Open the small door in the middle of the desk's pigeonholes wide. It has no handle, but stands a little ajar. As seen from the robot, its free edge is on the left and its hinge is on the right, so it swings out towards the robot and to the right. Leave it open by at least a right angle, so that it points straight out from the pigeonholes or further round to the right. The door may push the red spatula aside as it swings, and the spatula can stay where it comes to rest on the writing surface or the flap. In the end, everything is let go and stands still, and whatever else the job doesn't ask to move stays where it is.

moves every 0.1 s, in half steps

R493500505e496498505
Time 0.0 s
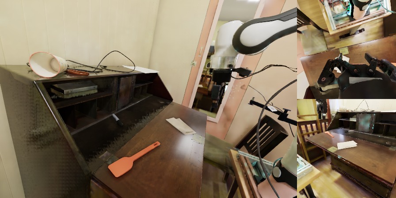C519 R588544384516598492435504424084e660441310

R474502518502502503500e485492518
R444506539506506508500e468486537
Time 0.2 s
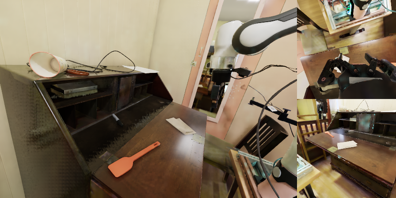C519 R587545385515599493435504424084e659441311

R408510564510510515500e445478561
R374516588513514518500e417474584
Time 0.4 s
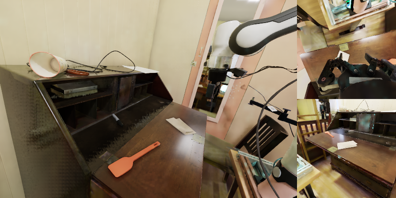C519 R581545390511599496434504425084e657440314

R344524609515518521500e390474604
R320536626516522523500e360480617
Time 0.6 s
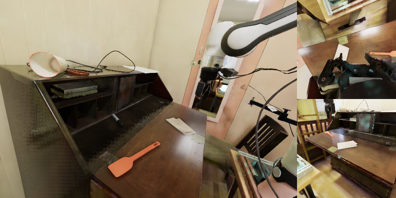C519 R570546397504600501431504428084e651438320

R301548641520526525500e333490624
R287560653524528524500e310508623
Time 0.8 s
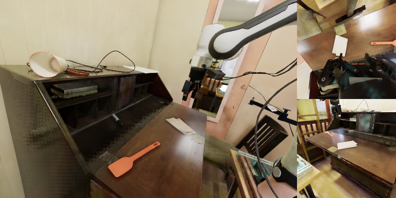C519 R556549407496600507427502432084e641437328

R279572659529528524500e293528615
R339558615520520515500e341528584
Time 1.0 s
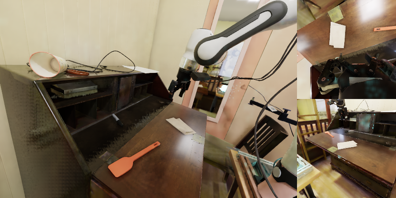C519 R542553418491598516423503436084e628438335

R335562610523518518500e338546572
R325562613529516524500e333562558
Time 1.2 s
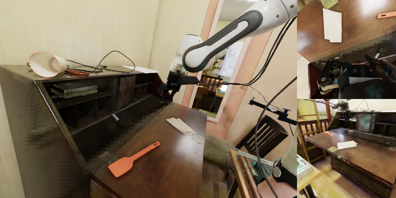C519 R531558425487597522421503439084e617441340

R301560617538516530500e320582546
R290564608541512530500e309602534
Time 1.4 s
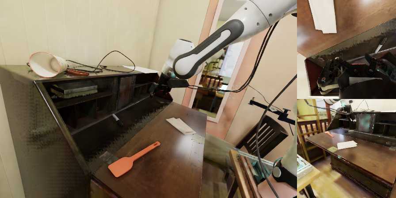C519 R517561432480593531419502442084e606445344

R292568589542506532500e311618520
R301566571541502530500e324628506
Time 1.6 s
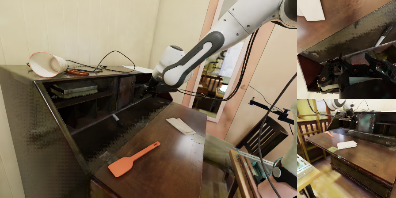C519 R502566438473587540418501442084e593453345

R317558552539496529500e346630496
R338546533536494526500e370624488
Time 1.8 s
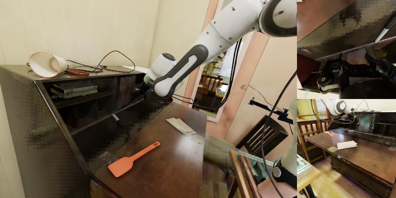C519 R490571440466581548419501441084e582461345

R362534519532492524500e396610484
R390522511525494522500e423590483
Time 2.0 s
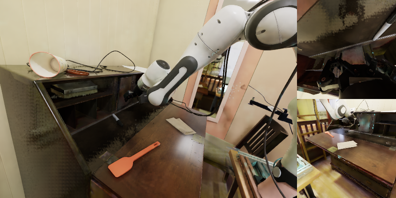C519 R480574440460575552421501439084e575468344

R422510508518496515500e448564488
R454500510510498510500e471540493
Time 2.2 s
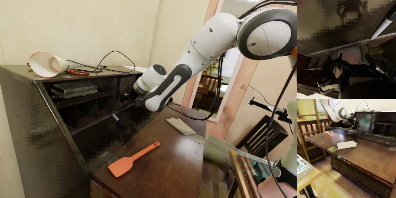C519 R475576440457572555422500438084e571473343

R475492513506500505500
R488488514
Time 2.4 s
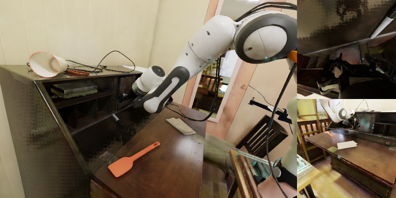C519 R473576440456571555422500438084e570475342

R492490510
R496492508
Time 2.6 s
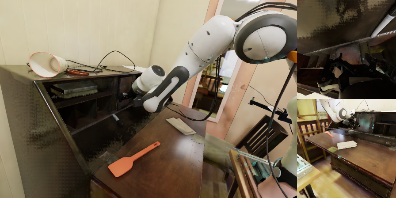C519 R473575441456570556422500438084e570475342

R496496505
R497498502
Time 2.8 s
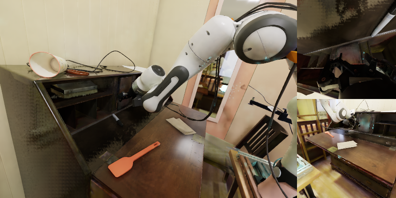C519 R473575441456570556421499438084e570475342

R497498502
hold
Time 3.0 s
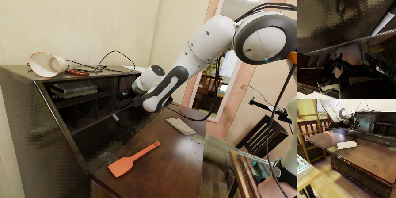C519 R472575441456570556421500438084e570475342

hold
hold
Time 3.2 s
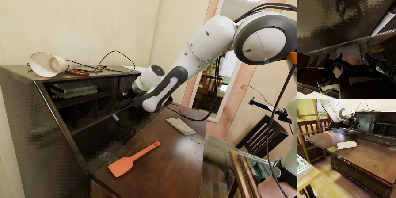C519 R472575441456570556421500438084e570475342

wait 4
R493500505
R486502512
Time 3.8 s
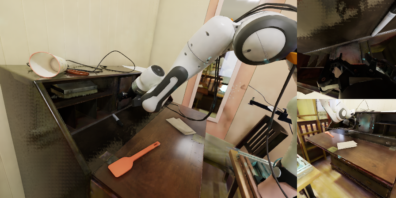C519 R472575441455570556422500438084e569476342

R479502519
R479504522
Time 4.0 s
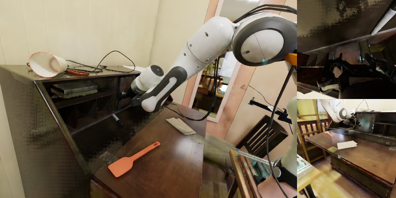C519 R471574442455569557422500438084e569476342

R482508520
R483510517
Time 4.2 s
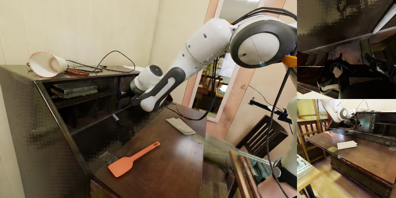C519 R469574444455568557422501438084e568478343

R483510514
R484508511
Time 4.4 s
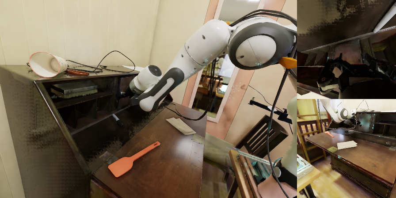C519 R468574445455568557422501438084e568479344

R485508510
R489506508
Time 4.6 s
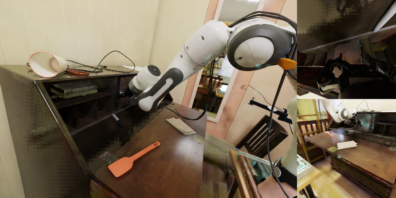C519 R467574445455568557422501438084e568479344

R490508507
R492508506
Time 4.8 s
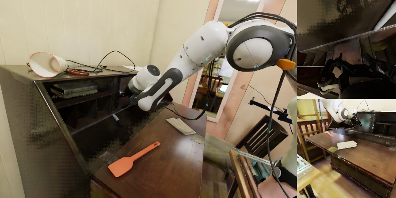C519 R467574446455568557422501438084e568480345

R493508505
R496508505
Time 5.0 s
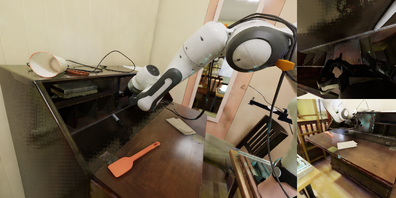C519 R466574446455568557422501437084e567480345

R498506504
R500506503
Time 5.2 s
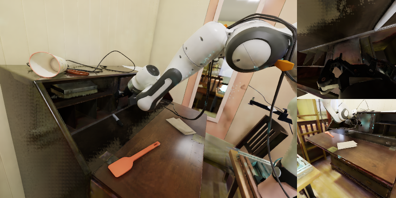C519 R466574446455568557422501438084e567480345

R500506503
R500506503
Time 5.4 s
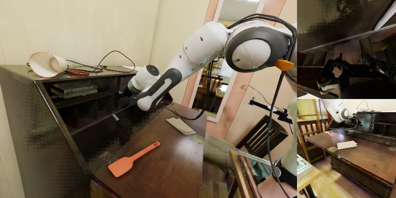C519 R466575446455569557422501438084e567480345

R500504503
hold
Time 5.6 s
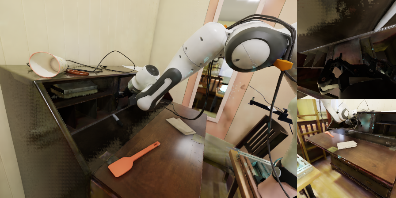C519 R466576446456570557421500438084e568480346

R497498500
R497496500
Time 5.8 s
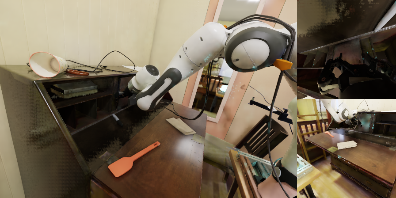C519 R466576446456570556421500438084e568480346

R501496504
R505496511
R509494516500502500500
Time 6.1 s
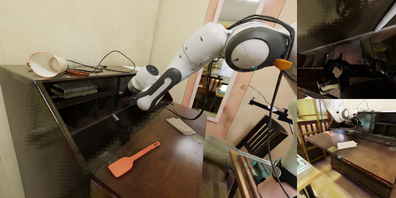C519 R467576447456570556421500438084e568480347

R512494521
R511494519
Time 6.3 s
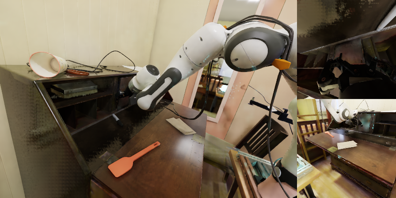C519 R467576448456570556421500439085e568480347

R510494518501504502500
R511494519
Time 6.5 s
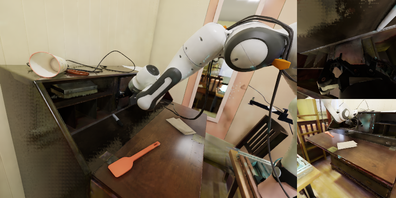C519 R467576448456570556421500438085e568480347

R511494519
R517494517
R524494513
R535494508
R546494502
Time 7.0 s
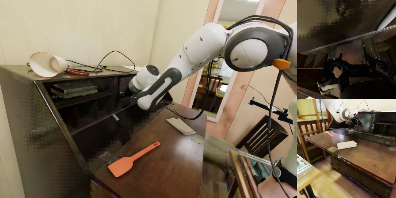C519 R468576448456570557421500439084e568480347

R558492496
R568494489500506500500
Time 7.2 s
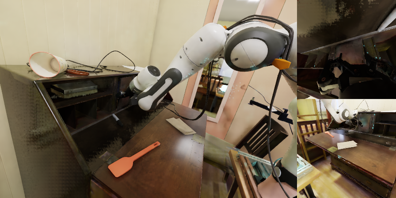C519 R469576448456569557421500439085e568480347

R580492488499506498500
R587492488499508498500
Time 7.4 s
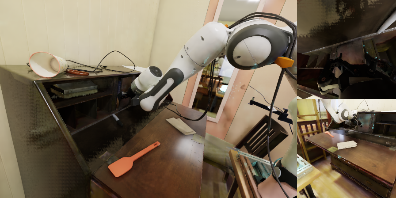C519 R471576447456569557421500439084e569478346

R591492490499508498500
R593492494500510500500
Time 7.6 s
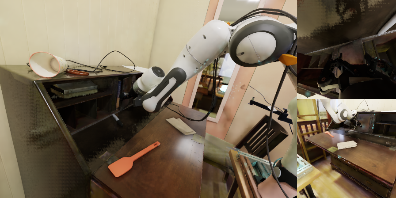C519 R475576446457570557421500439085e570477345

R597490498500510500500
R599490502500510500500
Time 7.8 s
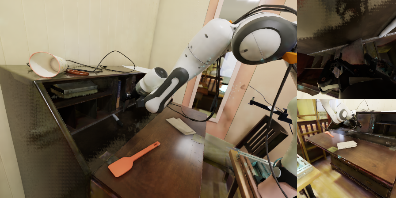C519 R479577446458570558420501440085e570475344

R603488508498512501500
R603486508498512501500
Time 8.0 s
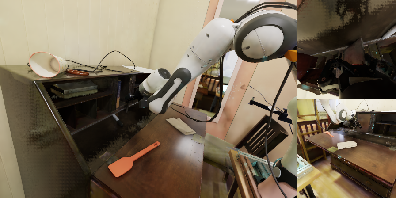C519 R484577447459570558419501442085e571473344

R609482517500514503500
R612480524501516502500
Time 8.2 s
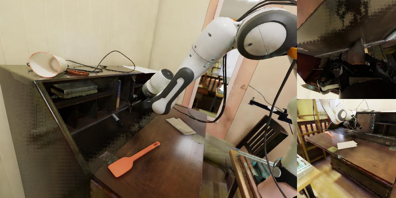C519 R491578448461571559417501444084e573472344

R613476536502516503500
R607474542501518504500
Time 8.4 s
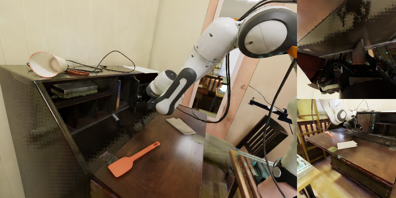C519 R498579451464571560415502447084e573471344

R599470551502518506500
R591468556500518507500
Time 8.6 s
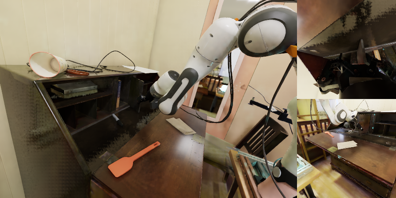C519 R504579454467571562413503450084e574470346

R577466561501516509500
R567466565501516509500
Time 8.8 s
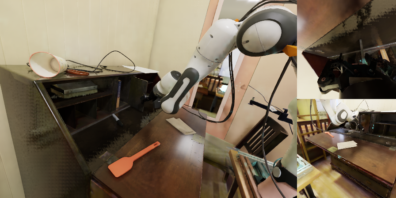C519 R510579460469571563411503454084e576470348

R552468561501514509500
R543476551500512507500
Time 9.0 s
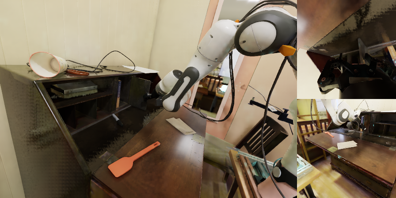C519 R514577466471570565410502457084e577469350

R528484537499508506500
R517490525498506504500
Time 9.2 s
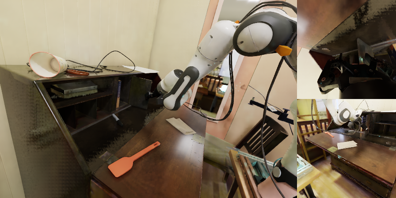C519 R516576469471569566409501459084e578469352

R518490505
R522490487
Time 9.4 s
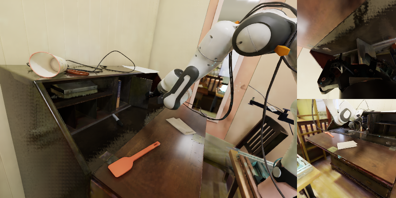C519 R517575471472569566408501460084e578469353

R535484473498502501500
R546480465
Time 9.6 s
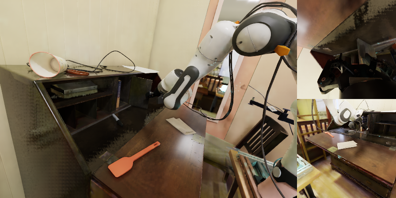C519 R518575470472569566408501460084e578469353

R553476461498504501500
R553472458
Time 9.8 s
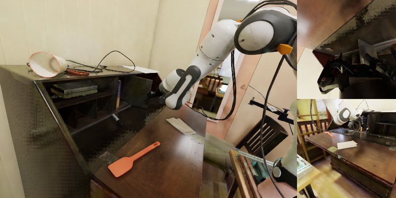C519 R521575470473570567408502461084e579468352

R548472457
R543474460
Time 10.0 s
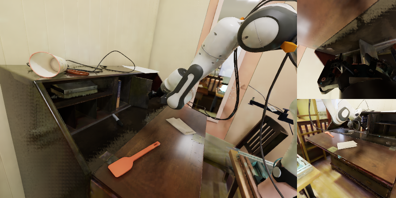C519 R523573469473570567408501462084e580466351

R540478463
R535480466
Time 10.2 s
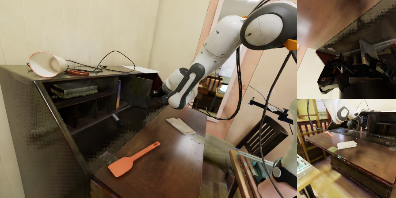C519 R525573468474570567407501462084e581465350

R533480467500502503500
R533480467
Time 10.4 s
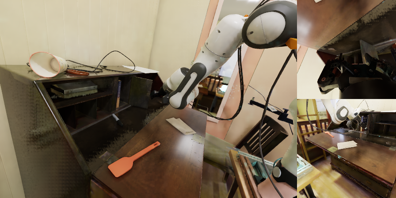C519 R526572467474570567407501462084e581464349

R531480468
R525482470
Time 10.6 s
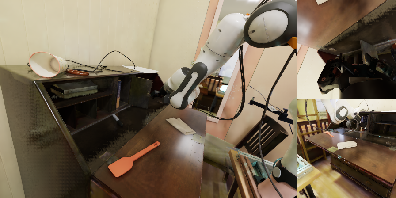C519 R527572466474570567407501463084e581463349

R523484474
R520486476
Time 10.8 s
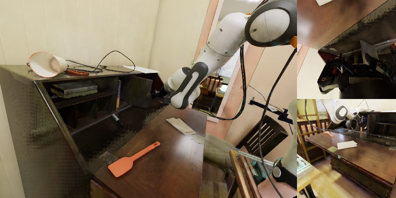C519 R527571466474570567407501463084e582463348

R518486477
R517486479
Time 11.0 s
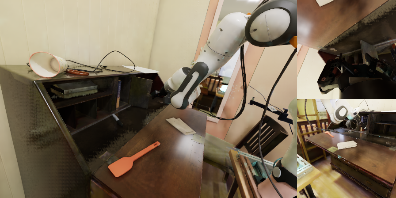C519 R527571466474570567407501463084e582463348

R517486479
R515490480
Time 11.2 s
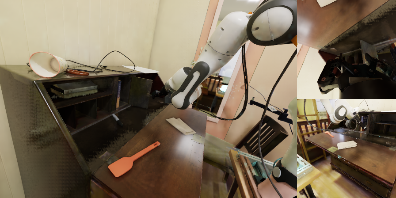C519 R528570465474569567407501463084e582462347

R511494485
R508496490
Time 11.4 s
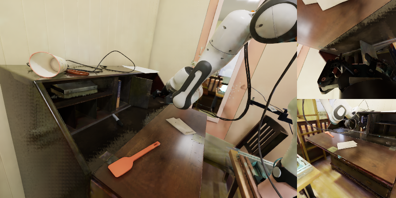C519 R529570463473570567407500463084e583461347

R503498498
hold
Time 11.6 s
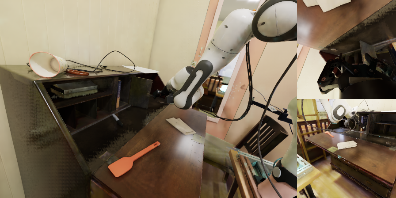C519 R530570462473570566407499463084e584460346

R498500504
R496502505
R496502505
R496502505
R496502505
R496502505
R496502505
R496502505
R496502505
R498502504
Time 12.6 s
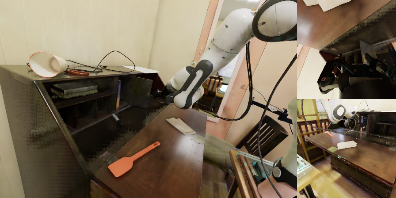C519 R530569463473570567407500463084e584460346

R498504504
R500504503
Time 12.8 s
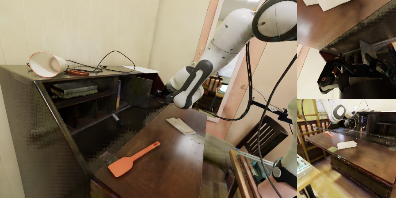C519 R529569463473570567407500463084e584460346

R500504503
hold
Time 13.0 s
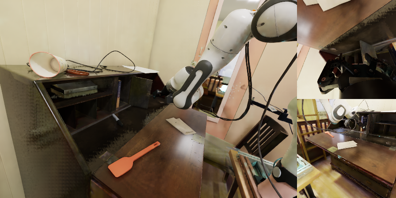C519 R529570463473570567407500463084e584460347

hold
hold
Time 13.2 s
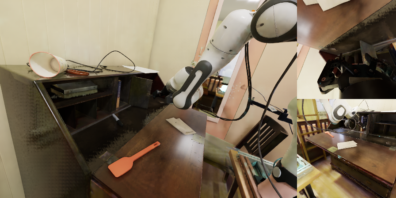C519 R529570463473569567407500463084e583461347

hold
hold
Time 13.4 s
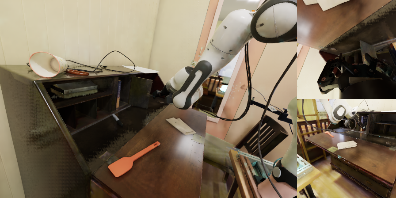C519 R529570463473569567407500463084e583461347

hold
hold
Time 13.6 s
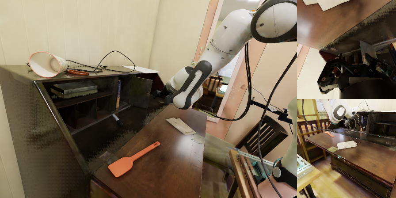C519 R529570463473569567407500463084e583461347

hold
hold
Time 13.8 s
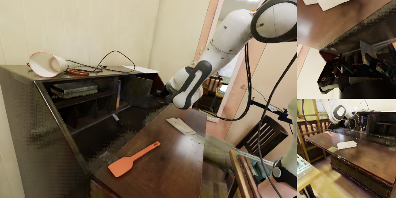C519 R529570463473569567407500463084e583461347

hold
hold
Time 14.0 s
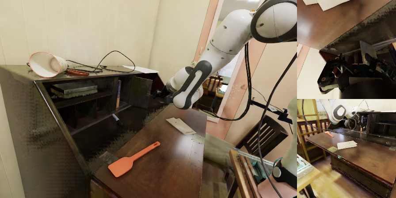C519 R529570463473569567407500463084e583461347

hold
hold
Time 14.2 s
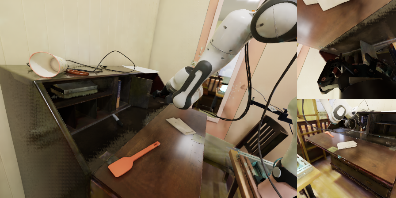C519 R529570463473569567407500463084e583461347

done
